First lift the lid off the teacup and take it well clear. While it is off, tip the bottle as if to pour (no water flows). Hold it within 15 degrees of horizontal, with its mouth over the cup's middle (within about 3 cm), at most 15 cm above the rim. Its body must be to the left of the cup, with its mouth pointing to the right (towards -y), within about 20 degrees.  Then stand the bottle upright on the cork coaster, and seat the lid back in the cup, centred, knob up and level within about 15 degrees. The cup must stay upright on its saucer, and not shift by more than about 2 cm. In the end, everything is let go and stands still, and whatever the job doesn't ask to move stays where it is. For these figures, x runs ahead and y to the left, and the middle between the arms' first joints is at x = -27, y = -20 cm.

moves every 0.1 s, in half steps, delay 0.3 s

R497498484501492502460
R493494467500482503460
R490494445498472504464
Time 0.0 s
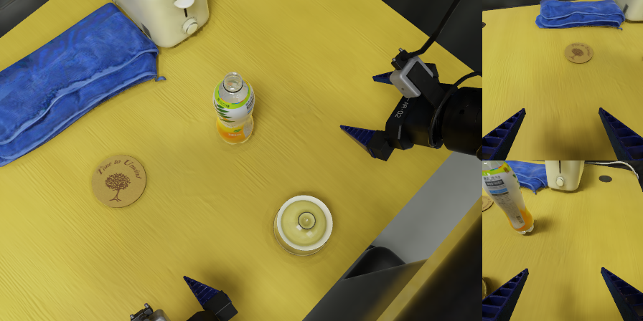C573 R548676331434560545556500583104e645609265 L470675254449558564579502561104e547612162

R485488436501464507483
R485490428501462507494
R486492425501462504500
R491496455500478503500
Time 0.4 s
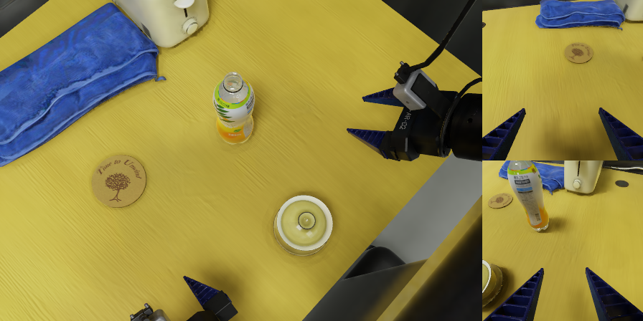C573 R546674323426557535543501590058e651605271 L470675254449558564579502561104e547612162

R489492457501476504500
R486490438501466507500
R492494457500478503500
R492494457500478503500
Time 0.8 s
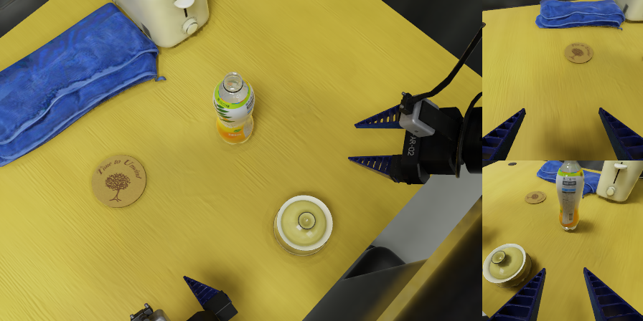C573 R543672311418554518522501598055e656599284 L470675254449558564579502561104e547612162

R486490444501470504500
R490492458501476504500
R491494465501480504500
R493494464501480504500
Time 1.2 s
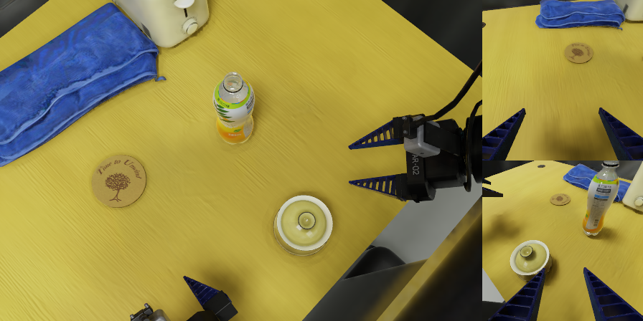C573 R541671301414552501502501600055e657597295 L470675254449558564579502561104e547612162

R493494464500482503500
R494496471500484503500
R496498483500490503500
R498498486501492502500
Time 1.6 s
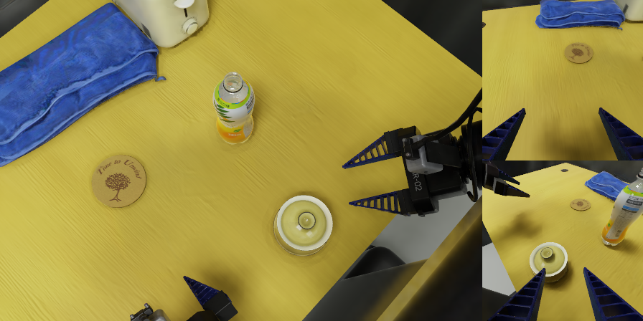C573 R539669293414549489487501599055e656596305 L470675254449558564579502561104e547612162

R500498484500492500500
R498498486500492500500
R497498487500494500500
R497498487501494502500
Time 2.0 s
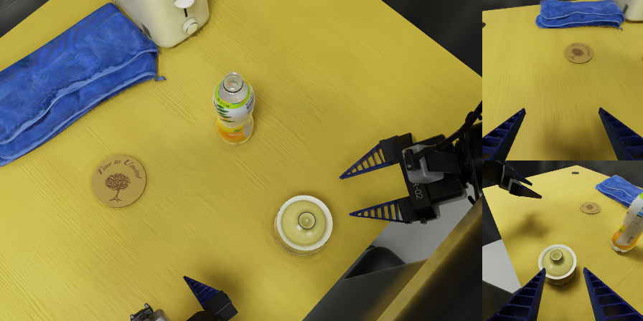C573 R539669289414548482480500598055e654597309 L470675254449558564579502561104e547612162

R497496487500494503500
R498496489500494503500
R500500494
hold
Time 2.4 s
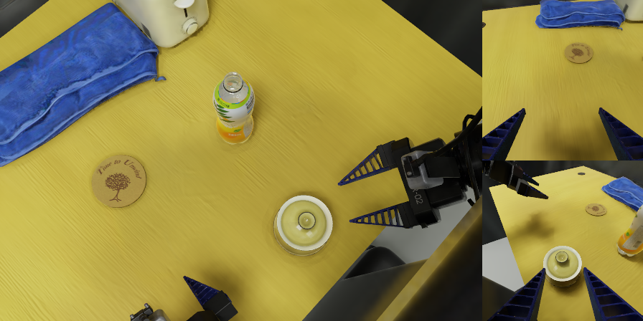C573 R538668287415547479476500597055e654597312 L470675254449558564579502561104e547612162

hold
hold
hold
R483520496
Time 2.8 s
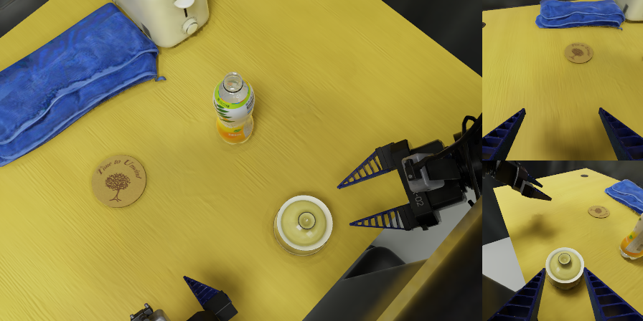C573 R538668286415547477474500597055e653598313 L470675254449558564579502561104e547612162

R467540492
R461546491
R467540492
R472534492
R479526494
R483520496
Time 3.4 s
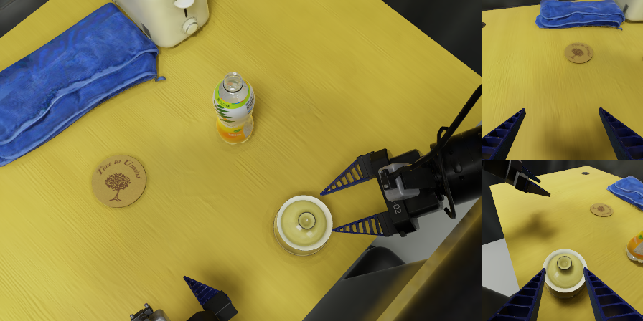C573 R532675284415546477474500597055e649606312 L470675254449558564579502561104e547612162

R486516496
R489514496
R490512498
R490510498
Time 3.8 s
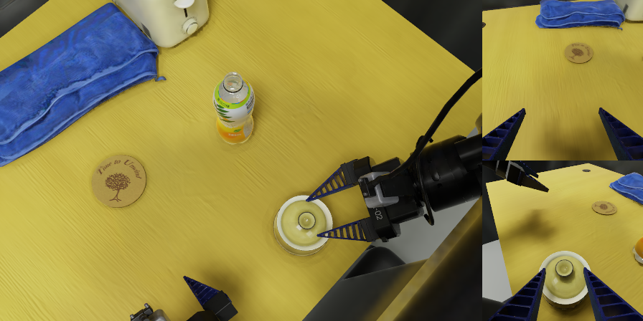C573 R527680283415546477474500597055e645612311 L470675254449558564579502561104e547612162

R492510497
R493510498
R493508498
R493504498
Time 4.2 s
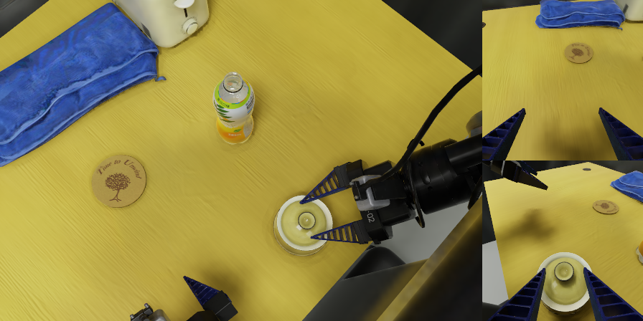C573 R525682283415547477474500597055e643615310 L470675254449558564579502561104e547612162

R496502498499498498460
R500502500499498498460
R500502500502500499460
R502502499500502500474
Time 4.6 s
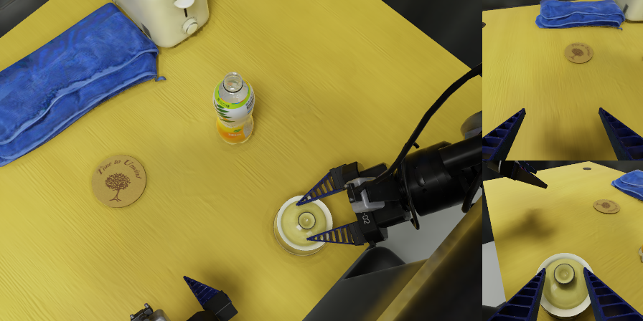C573 R524683283415547477474500596048e642616310 L470675254449558564579502561104e547612162

R500500500500502500474
R500500503500500500474
hold
hold
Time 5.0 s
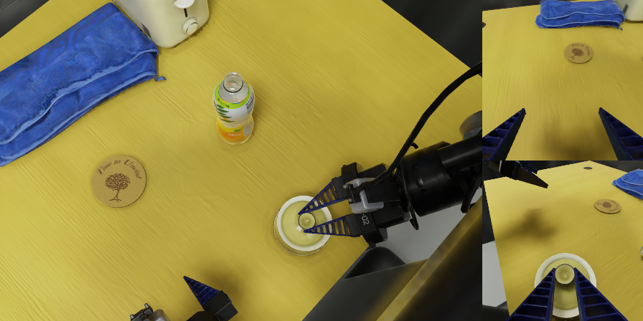C573 R524683282415547476473500596027e641617310 L470675254449558564579502561104e547612162

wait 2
R500474500 L510500521504508502500
R500448500 L520502541510516502500
R504442526501506502490 L526504554513520502500
R510452552501510502490 L527504556514520504500
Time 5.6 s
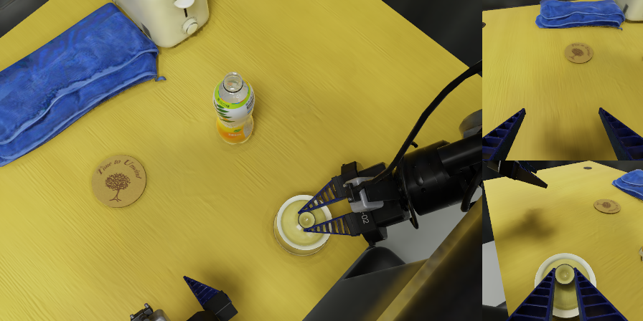C573 R524683283415547476473500596027e642616311 L470675254449557565579502561104e546613162

R514460562500512500490 L528502557514520504500
R514472565501514502490 L527504556513522502500
R513484568501514502490 L526502557513522502500
R516490571500514500490 L526504557511522504500
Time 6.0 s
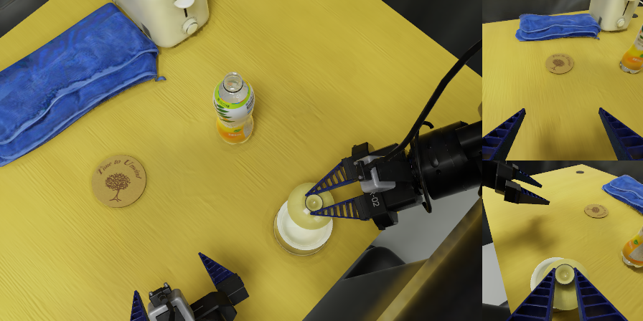C573 R526674289414548481478500598027e646610311 L475675265458549576587499550104e538615160

R511492549501510502490 L520504538508514503500
R512498548501510502490 L519502537508514503500
R515498564498514501490 L523502549511518504500
R519498574500514500490 L526502557514522504500
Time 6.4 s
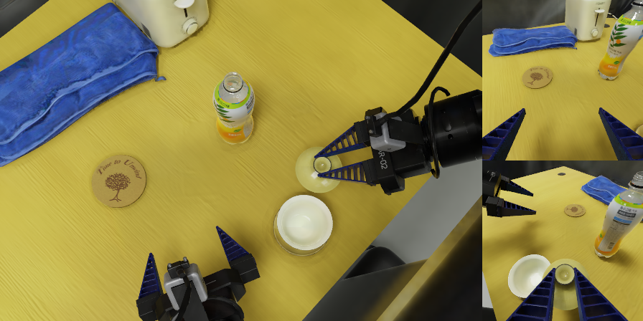C573 R529671303413547489488500599027e649604313 L480675276468542585593497536104e526619160

R512498551502510499490 L520504538507514502500
R512500551502510499490 L519504537507514502500
R514498562498512501490 L526502549513518502500
R517500572501514502490 L526504554514522504500
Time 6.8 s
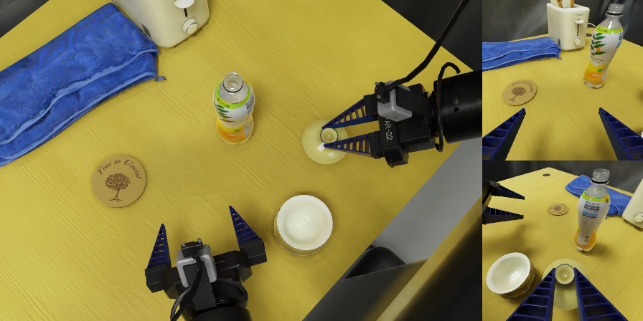C573 R532670315412547497497500600027e651600315 L484676285478534591597496525104e516623163

R512500551503510500490 L519504537508516503500
R512498551500510500490 L517504538508514503500
R513496558498512501490 L522502544510516502500
R513498558503512500490 L521502543508516503500
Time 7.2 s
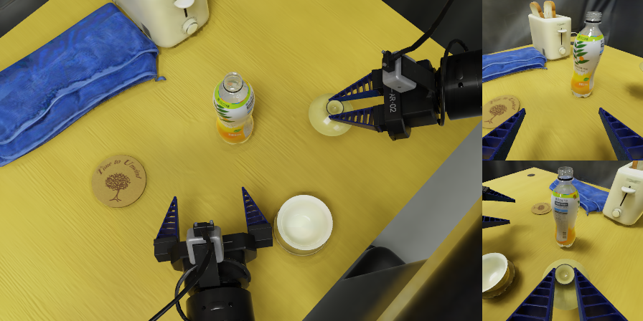C573 R535671326412547505505500600027e652597316 L489676294489526596599497512104e506626168

R509498545500510500490 L517504532507514502500
R507498526 L511504519504508502500
R504498523501504502490 L506504516503506500500
R502498524 L510500518503506500500
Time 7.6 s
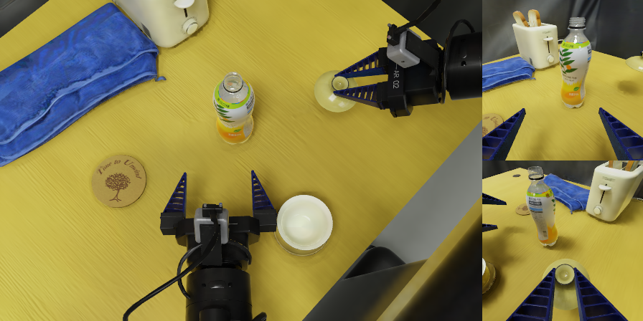C573 R538670337413547512513500599027e652596317 L493676303499520598600498502104e498629175

R503498521500504500490 L507500518504506502500
R503496519 L508502512504506502500
R502496514501504502490 L506502510
R500498513 L505502509501504502500
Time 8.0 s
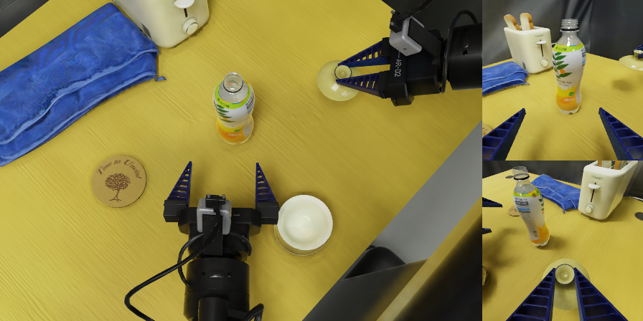C573 R539671342413547514516500599027e652595318 L494676306503517598600499497104e493629178

R501498510 L505500509
R500496513500502500490 L505500509503504500500
R500496513 L505502509
R499498508 L504502507
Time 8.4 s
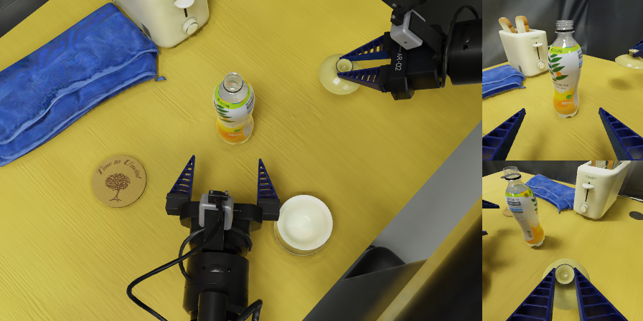C573 R540671344413547516519500598027e652595317 L495676308506515599600500494104e491630181

R498498504 L503500503
R497496503
R497496500
hold
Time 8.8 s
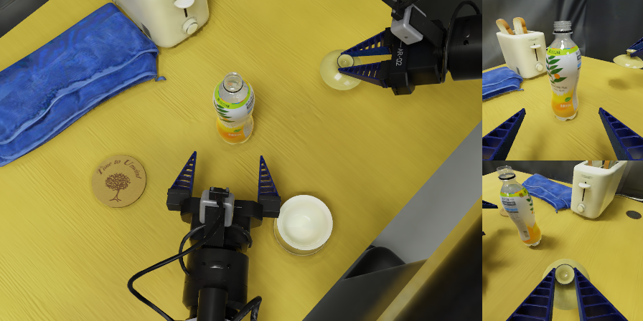C573 R541671346414548517520500598027e652594318 L496676309507514599600500493104e491630183

hold
L504506520
L506514540
L507516557
L505520561
L505516551
L504514541
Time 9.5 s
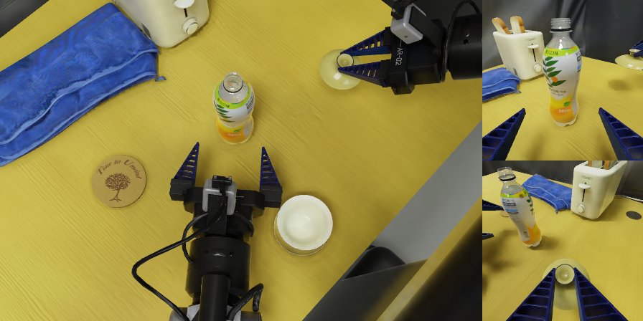C573 R540670346414547517519500598027e652594318 L497678315507514599600500493104e491633187

L504510536
L505506533
L502506524
L503504519
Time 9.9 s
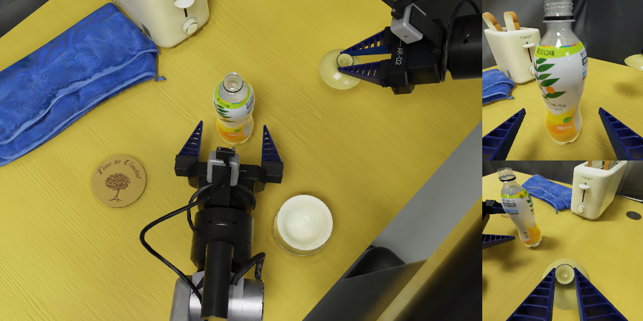C573 R540670346414547517519500598027e652594318 L498681325507514599600500493104e492636197

L502502514
L502500514
L500500513
L500500513
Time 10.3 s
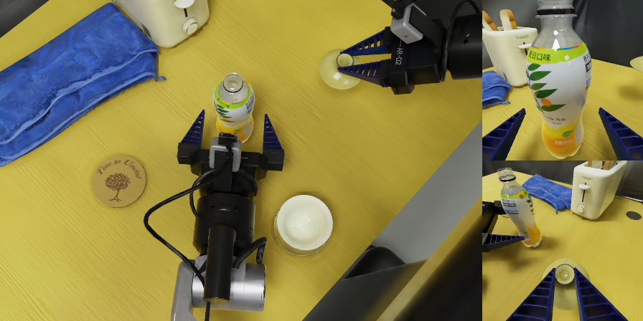C573 R540670346414547517519500598027e652594318 L499682330507514599600500493104e493637202

L502500511
L502500511
L501500507
L500500503500502500460
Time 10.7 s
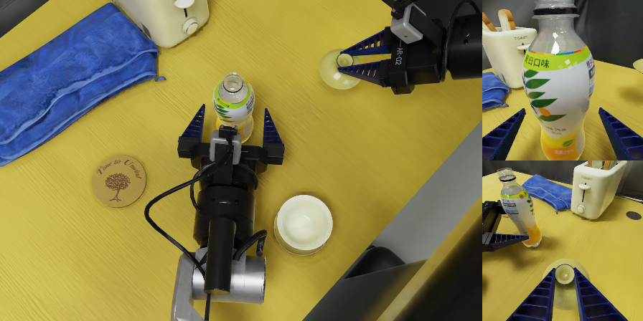C573 R540670346414547517519500598027e652594318 L499682332507514599600500493104e493637204

L500500503500502500460
L498500501500500500460
L500500500500500500460
L500500500500500500460
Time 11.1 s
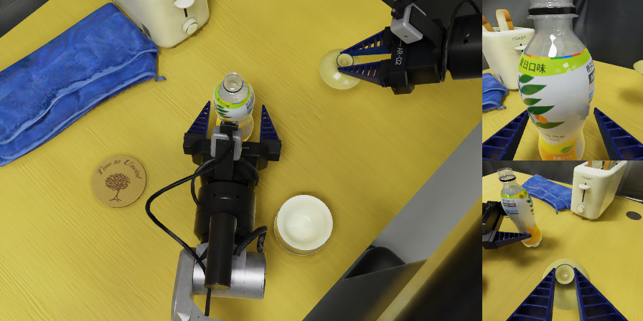C573 R540670346414547517519500598027e652594318 L499682334508514599600500492080e493637206

L500500500500500500460
L500500500500500500460
L500500500500500500460
hold
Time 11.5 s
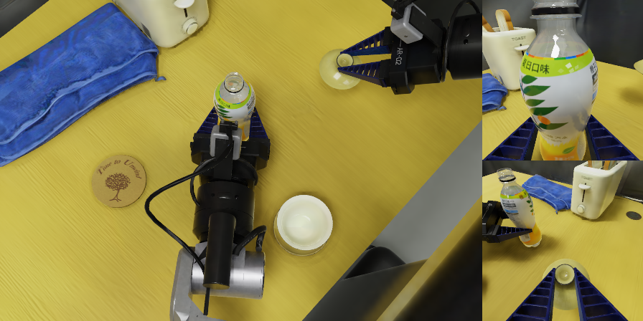C573 R540670346414547517519500598027e652594318 L499682334508514599600500492057e492637206

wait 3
L499476498
L499452498
L500426479494504502490
L503418458485508507490
L503436442482512510490
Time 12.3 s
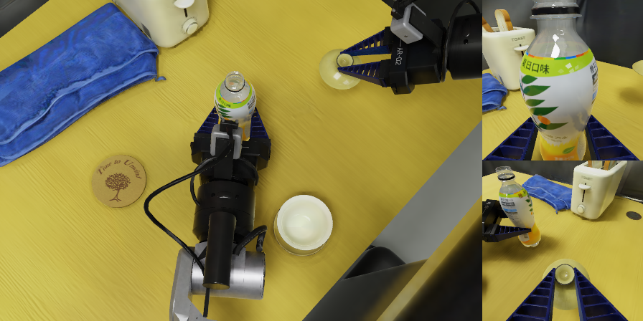C573 R540670346414547517519500598027e652594318 L499680333508515598600500492057e491636204

L506460437479514510490
L504484452482510507490
L508488454484510509490
L506496439478514511490
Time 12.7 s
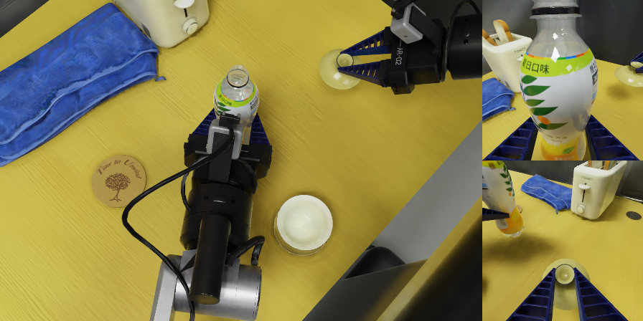C573 R540670346414547517519500598027e652594318 L499668324513528595599504485057e485631193

L506494455482510507490
L506494458484510509490
L506498439478514511490
L502498453484510509490
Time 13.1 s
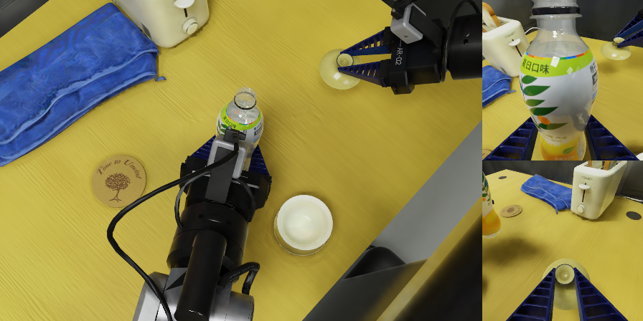C573 R540670346414547517519500598027e652594318 L500668312518544588597508476057e476623186

L506496455484512509490
L506502439475514511490
L503498461484510509490
L506498461484512509490
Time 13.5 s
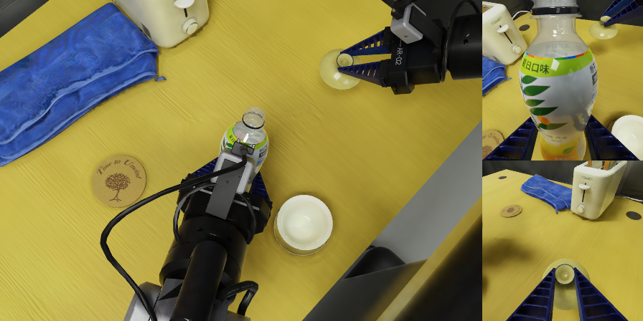C573 R540670346414547517519500598027e652594318 L501668301521557580594510468057e470616184

L506504442475516511490
L503502439472518514490
L503502445472518514490
L502502451471516515490
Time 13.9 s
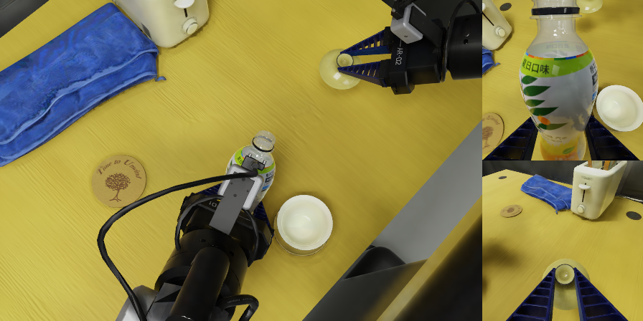C573 R540670346414547517519500598027e652594318 L501670290524570567590509458057e464608184

L502502453471516515490
L506500461472518514490
L502502466475518514490
L501498483485510507490
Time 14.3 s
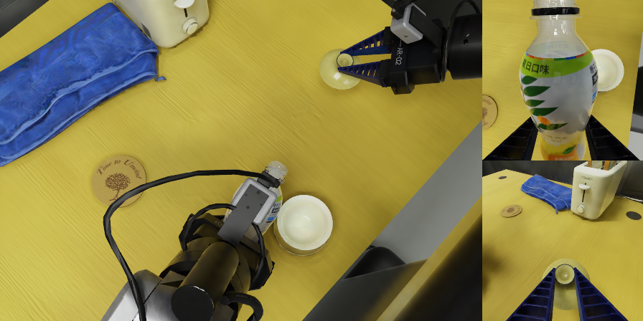C573 R540670346414547517519500598027e652594318 L502671278523586546584507446057e458603189

L500500487484510509490
L499504480476514512490
L499502490484510509490
L498502494481510509490
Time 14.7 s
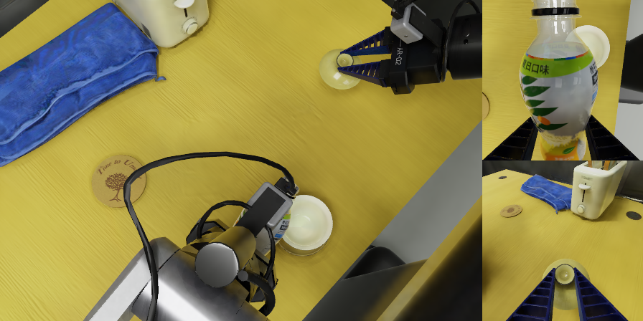C573 R540670346414547517519500598027e652594318 L502672271520594529577503437057e456603198

L498504489474512512490
L498502494472516514490
L498504491472516514490
L496502498484508509490e497474558
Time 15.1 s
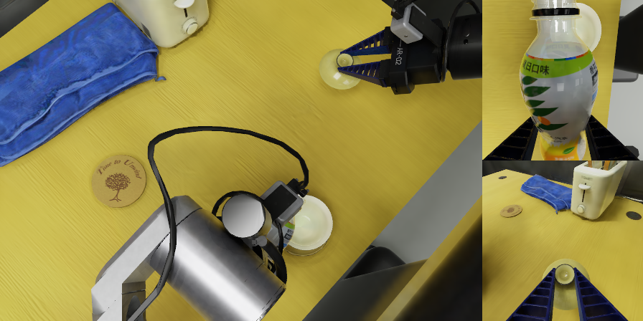C573 R540670346414547517519500598027e652594318 L503673267515598511572497430057e455604210

L496502495484508509490e494464558
L491502492476512512490
L497502497484510509490
L496502498488508508490
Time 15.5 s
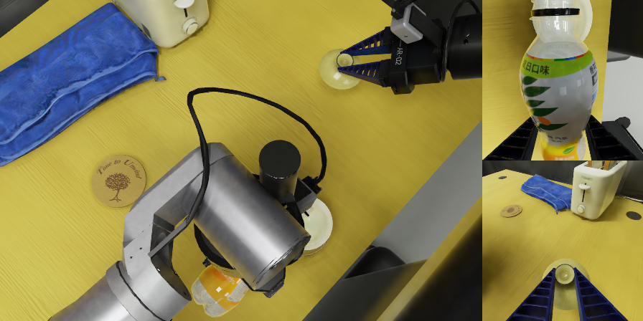C573 R540670346414547517519500598027e652594318 L503673266508599493565490425057e456603225

L496502493485508507490e506464550
L499502498491504505490e501464538
L491500505
hold
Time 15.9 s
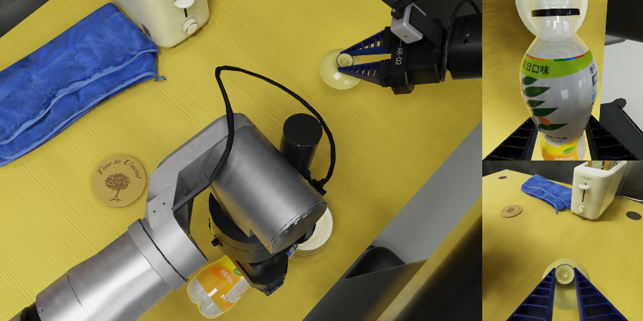C573 R540670346414547517519500598027e652594318 L503674264502598480561483422057e458601234

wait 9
L492500507506496498490
L483498514515492495490
L471498522522488492490
L468498527528484489490e468472430
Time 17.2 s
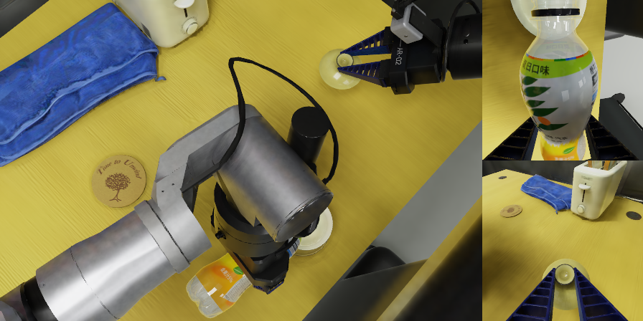C573 R540670346414547517519500598027e652594318 L502674264500598479561484422057e457596237

L464496529531482489490e470474420
L464496529531482489490
L465498530532482488490
L462496530532482488490
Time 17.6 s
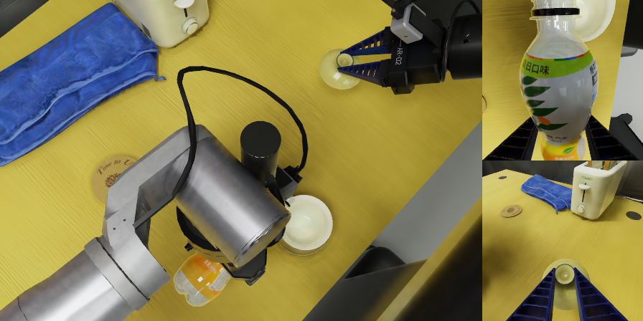C573 R540670346414547517519500598027e652594318 L496674270506600497568493427057e452593226

L464496529529482488490
L462496530531482489490
L460498530531480489490
L458498528531480489490
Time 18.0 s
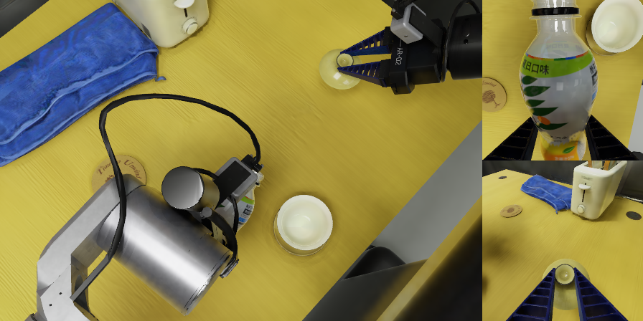C573 R540670346414547517519500598027e652594318 L488673277513597521577503436057e450590209

L458498531531480489490
L458498528531482489490
L458498528531482489490
L455498528531480489490
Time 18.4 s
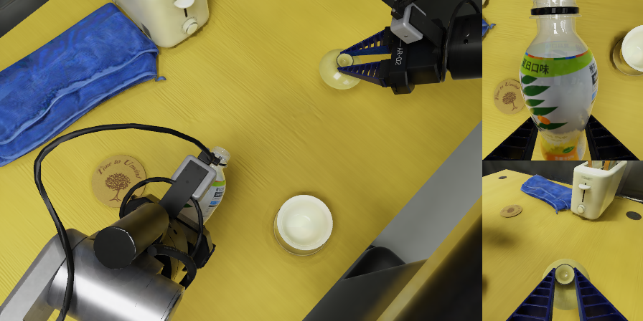C573 R540670346414547517519500598027e652594318 L480672284516588545585510449057e451588195

L457498529531480489490e520524465
L455498528531480489490e521530469
L457498529531480489490
L457498529531480489490
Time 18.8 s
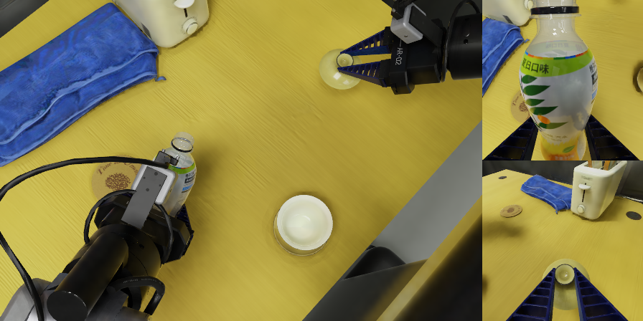C573 R540670346414547517519500598027e652594318 L472671291515573566592514463057e454590187

L457498529532480491490
L457498529532480491490
L457500529531480489490
L457502527531482489490
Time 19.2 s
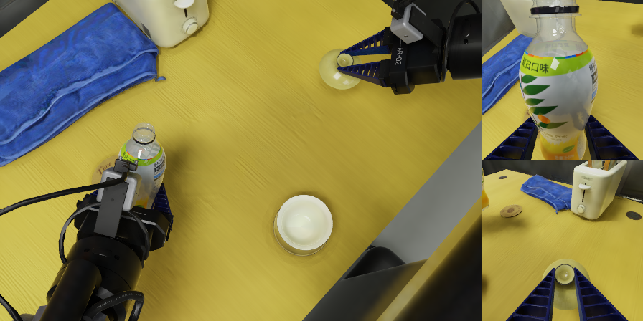C573 R540670346414547517519500598027e652594318 L463670298510555583597513480057e458596183

L458510525528482489490
L458510528529482491490
L464514526528484492490
L467522520520486493490
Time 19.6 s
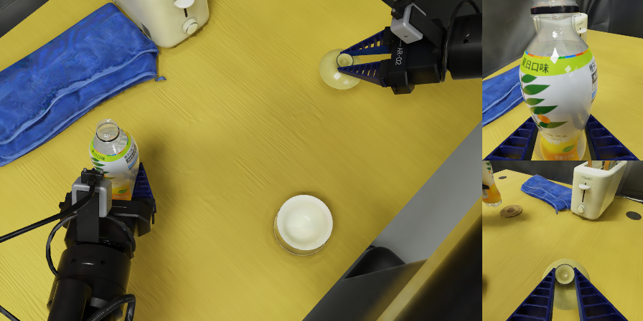C573 R540670346414547517519500598027e652594318 L455670305501534594600507496057e461604185

L479516510510492496490
L488516505506496500490
L493520504
L495524504504498499490
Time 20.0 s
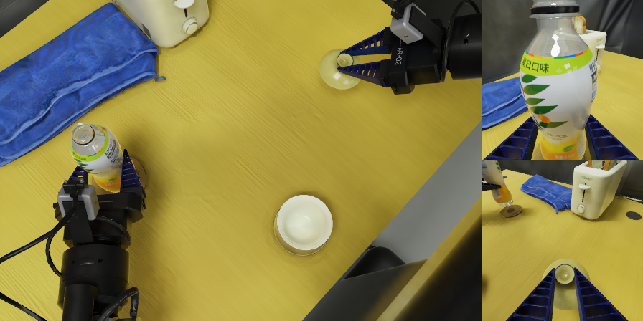C573 R540670346414547517519500598027e652594318 L449673309493517598600501507057e464613192

L494518502
L496512501
L497508500
L498508501
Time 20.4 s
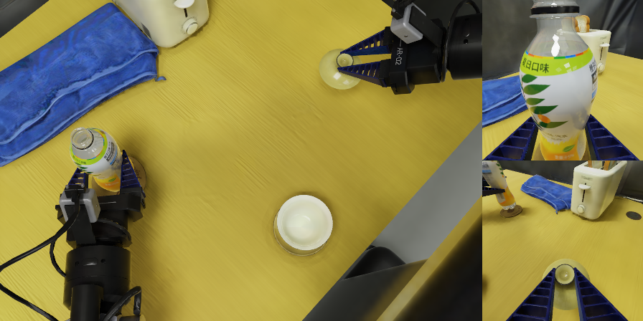C573 R540670346414547517519500598027e652594318 L447677310491514599600500509057e465617196

L501508502
L498506501
L498508501
L498506501
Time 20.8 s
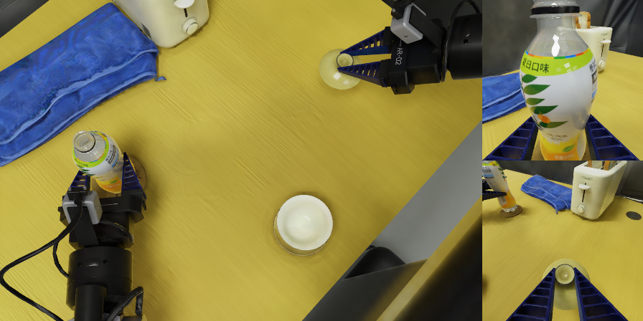C573 R540670346414547517519500598027e652594318 L447680310491514599600500509057e466618198

hold
hold
hold
hold
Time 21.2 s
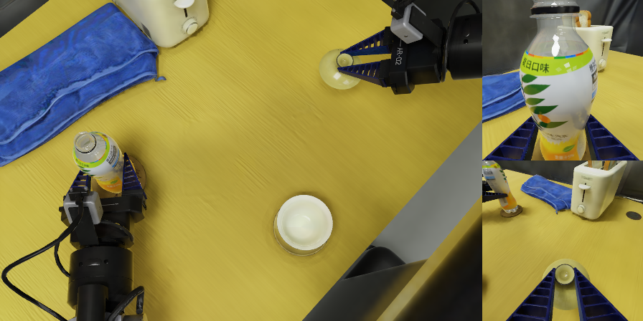C573 R540670346414547517519500598027e652594318 L447681311491514599600500509057e466619199

R496502474500496500490 L502500499500500500540
R491504447500490500490 L502500499500500500540
R491508428497486500490 L500500500500500500540
R491508426499484498490 L499500498500500500521
R490506424500484500490 L499500498500500500507
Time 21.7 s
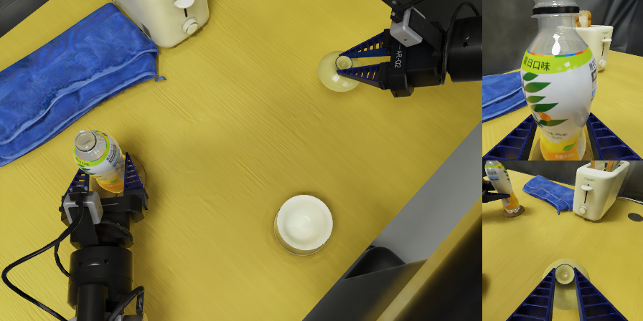C573 R539670343413547516517499599027e652595318 L447681311491514599600500509072e466619199

R494502450498490501490
R495504451498490501490 L501496483
R490504437500486500490 L502492469
R488504425499484498490 L503492463
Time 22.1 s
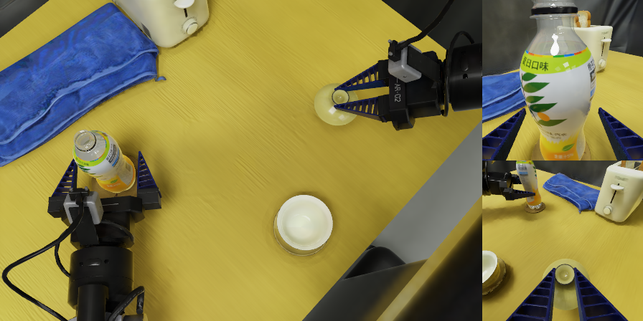C573 R538671329412547506507500600027e652596316 L447681311491514599600500509102e466619198

R492502448500488500490 L502492477
R494504447500490500490 L502490466
R491504434500486500490 L505484451
R490504424497484500490 L506486439
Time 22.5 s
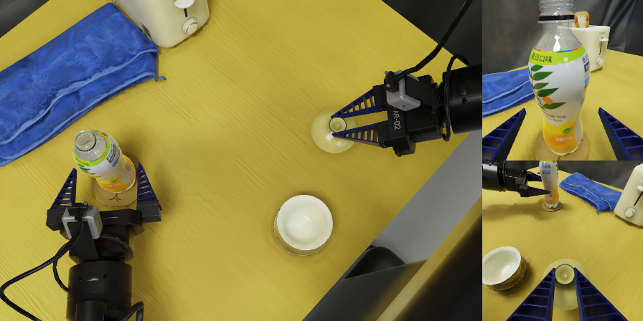C573 R536672318412547498498500600027e652597316 L447680305491514599600501509102e466617194

R492504448497490500490 L506488461
R493504446500490500490 L502490466
R493504440500486500490 L504488468
R492502441497488500490 L501490467
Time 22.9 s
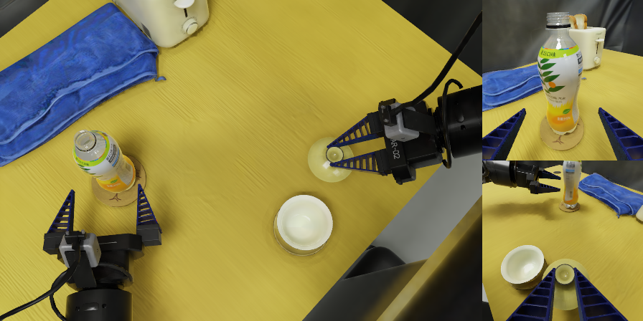C573 R534673305412547490489500599027e651600315 L448678295491514599600501509102e466613186

R495504454500490500490 L503490476
R495502470500494500490 L501494486
R498502476500494500490 L500498494
R498500476
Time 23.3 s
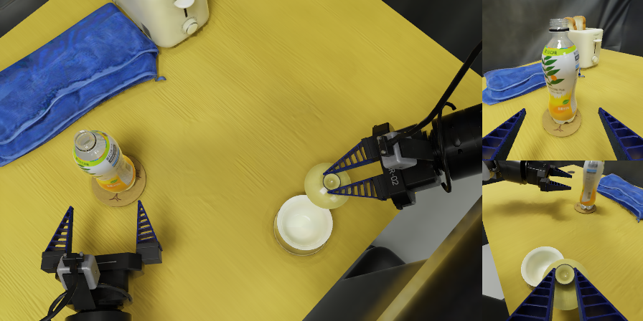C573 R533674295413547483481500598027e650603314 L449676289491514599600500509102e466610182

R498502476500496500490
R499502480499496498490
R500502484
R498500486500496500490
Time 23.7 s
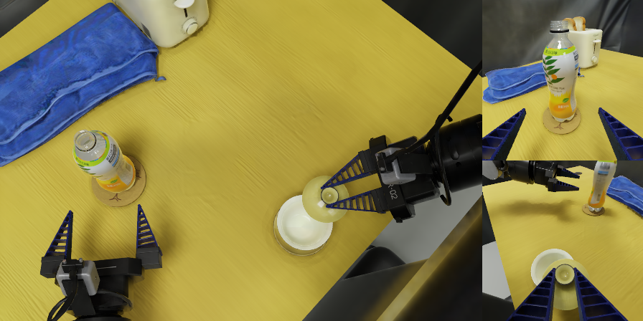C573 R532674290414547480477500597027e649605313 L449676288491514599600500509102e466609181

R500500484
R500502487
R500502487499498498490
R502502490
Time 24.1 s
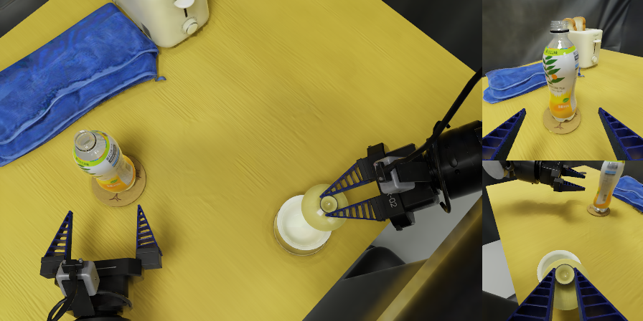C573 R531674287414547478475500597027e648606313 L449676287491514599600500509102e466609181

R500500494
R502502496
hold
hold
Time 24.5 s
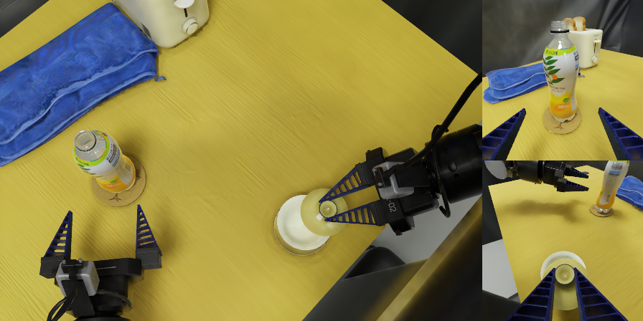C573 R531674285415547477474500597027e648608312 L449676287491514599600500509102e466609181

hold
R483510493
R467516489
R469514492
R483520496
R490524498
R492522499
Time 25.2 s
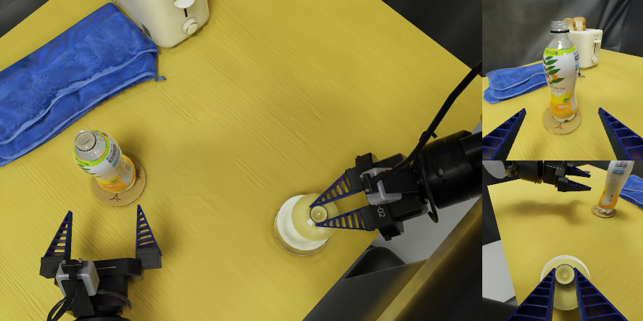C573 R527676283415547477474500597027e645611311 L449675287491514599600500509102e466609181

R493518498
R496514498
R497512500
R498512501
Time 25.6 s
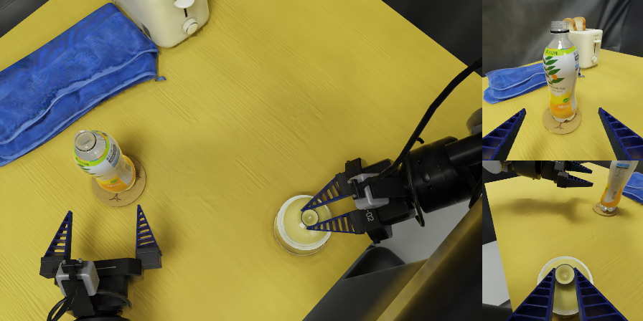C573 R525680283415547477474500597027e643615310 L449675287491514599600500509102e466609181

R500512500
R500512500
R500510500
R500506500
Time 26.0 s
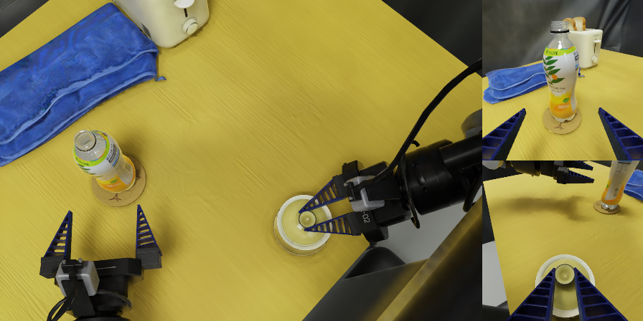C573 R524683283415547477474500596027e642616310 L449675287491514599600500509102e466609181

R500504500
R503504500
R503504500
R503504500
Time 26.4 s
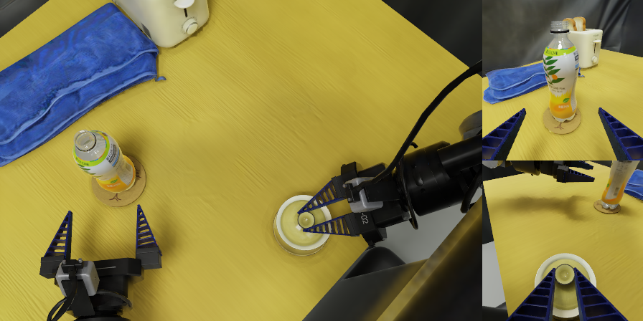C573 R524683283415547477474500597027e641617310 L449675287491514599600500509102e466609181

R503504500
R503504500
R503504500
R503504500
R503504500500498500524
R501504502502498499524
R501502502502500499519
R494492500
R496494501
R496496501
R498496501
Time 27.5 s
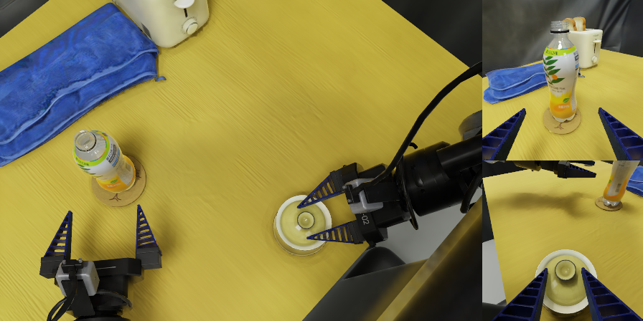C573 R525685282415548477473500596049e641617311 L449675287491514599600500509102e466609181

R512482505
R528470508
R542454512
R550444512
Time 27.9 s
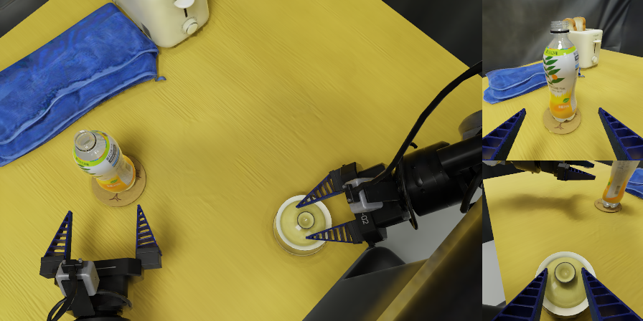C573 R525684283415547477473500596049e642615311 L449675287491514599600500509102e466609181

R546448510
R540456510
R521476506
R506492500
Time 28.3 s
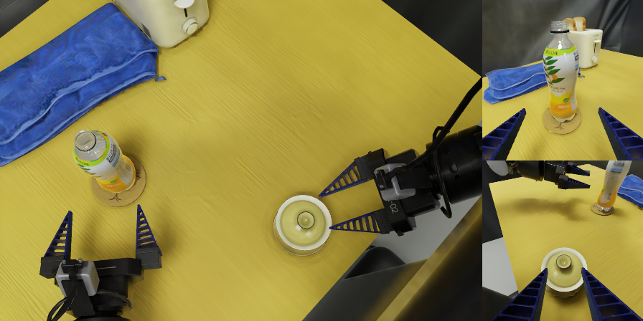C573 R533674285415547477473499596049e649605313 L449675287491514599600500509102e466609181

hold
hold
hold
hold
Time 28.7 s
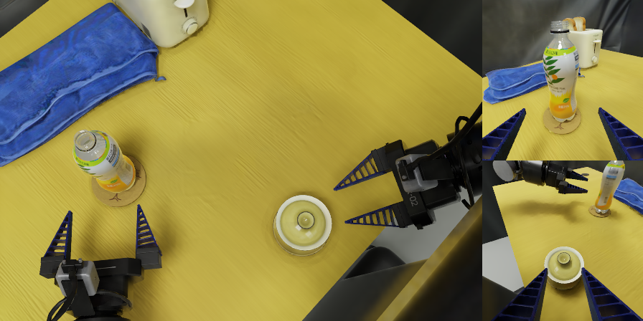C573 R537670286415547477473499596049e652599314 L449675287491514599600500509102e466609181

hold
hold
hold
hold
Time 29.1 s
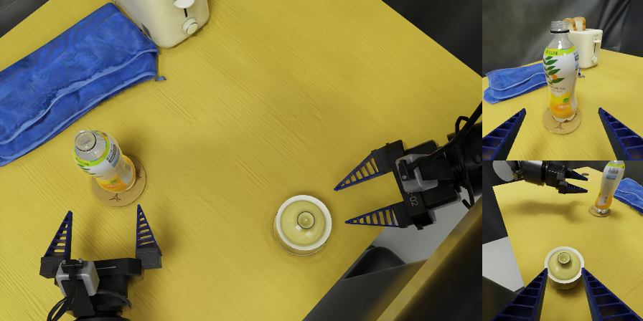C573 R537670286415547477473500596049e652599314 L449675287491514599600500509102e466609181

hold
hold
hold
hold
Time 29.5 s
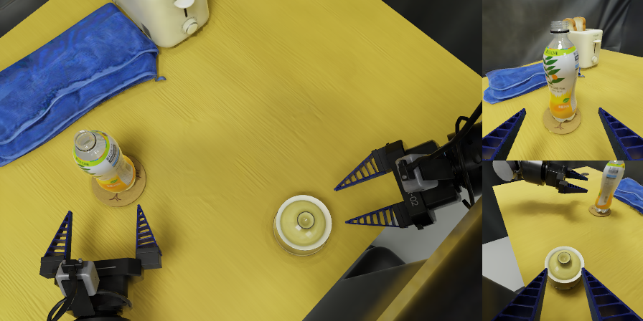C573 R537670286415547477473500596049e652599314 L449675287491514599600500509102e466609181

hold
hold
hold
hold
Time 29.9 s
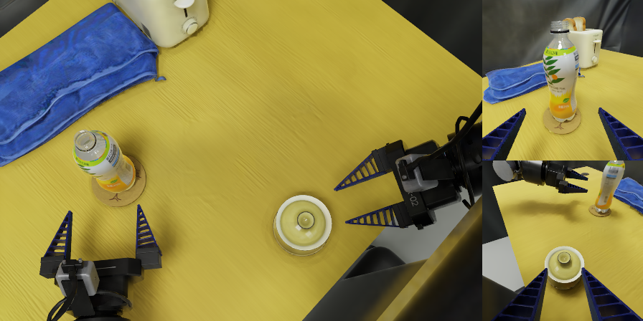C573 R537670286415547477473500596049e652599314 L449675287491514599600500509102e466609181

done
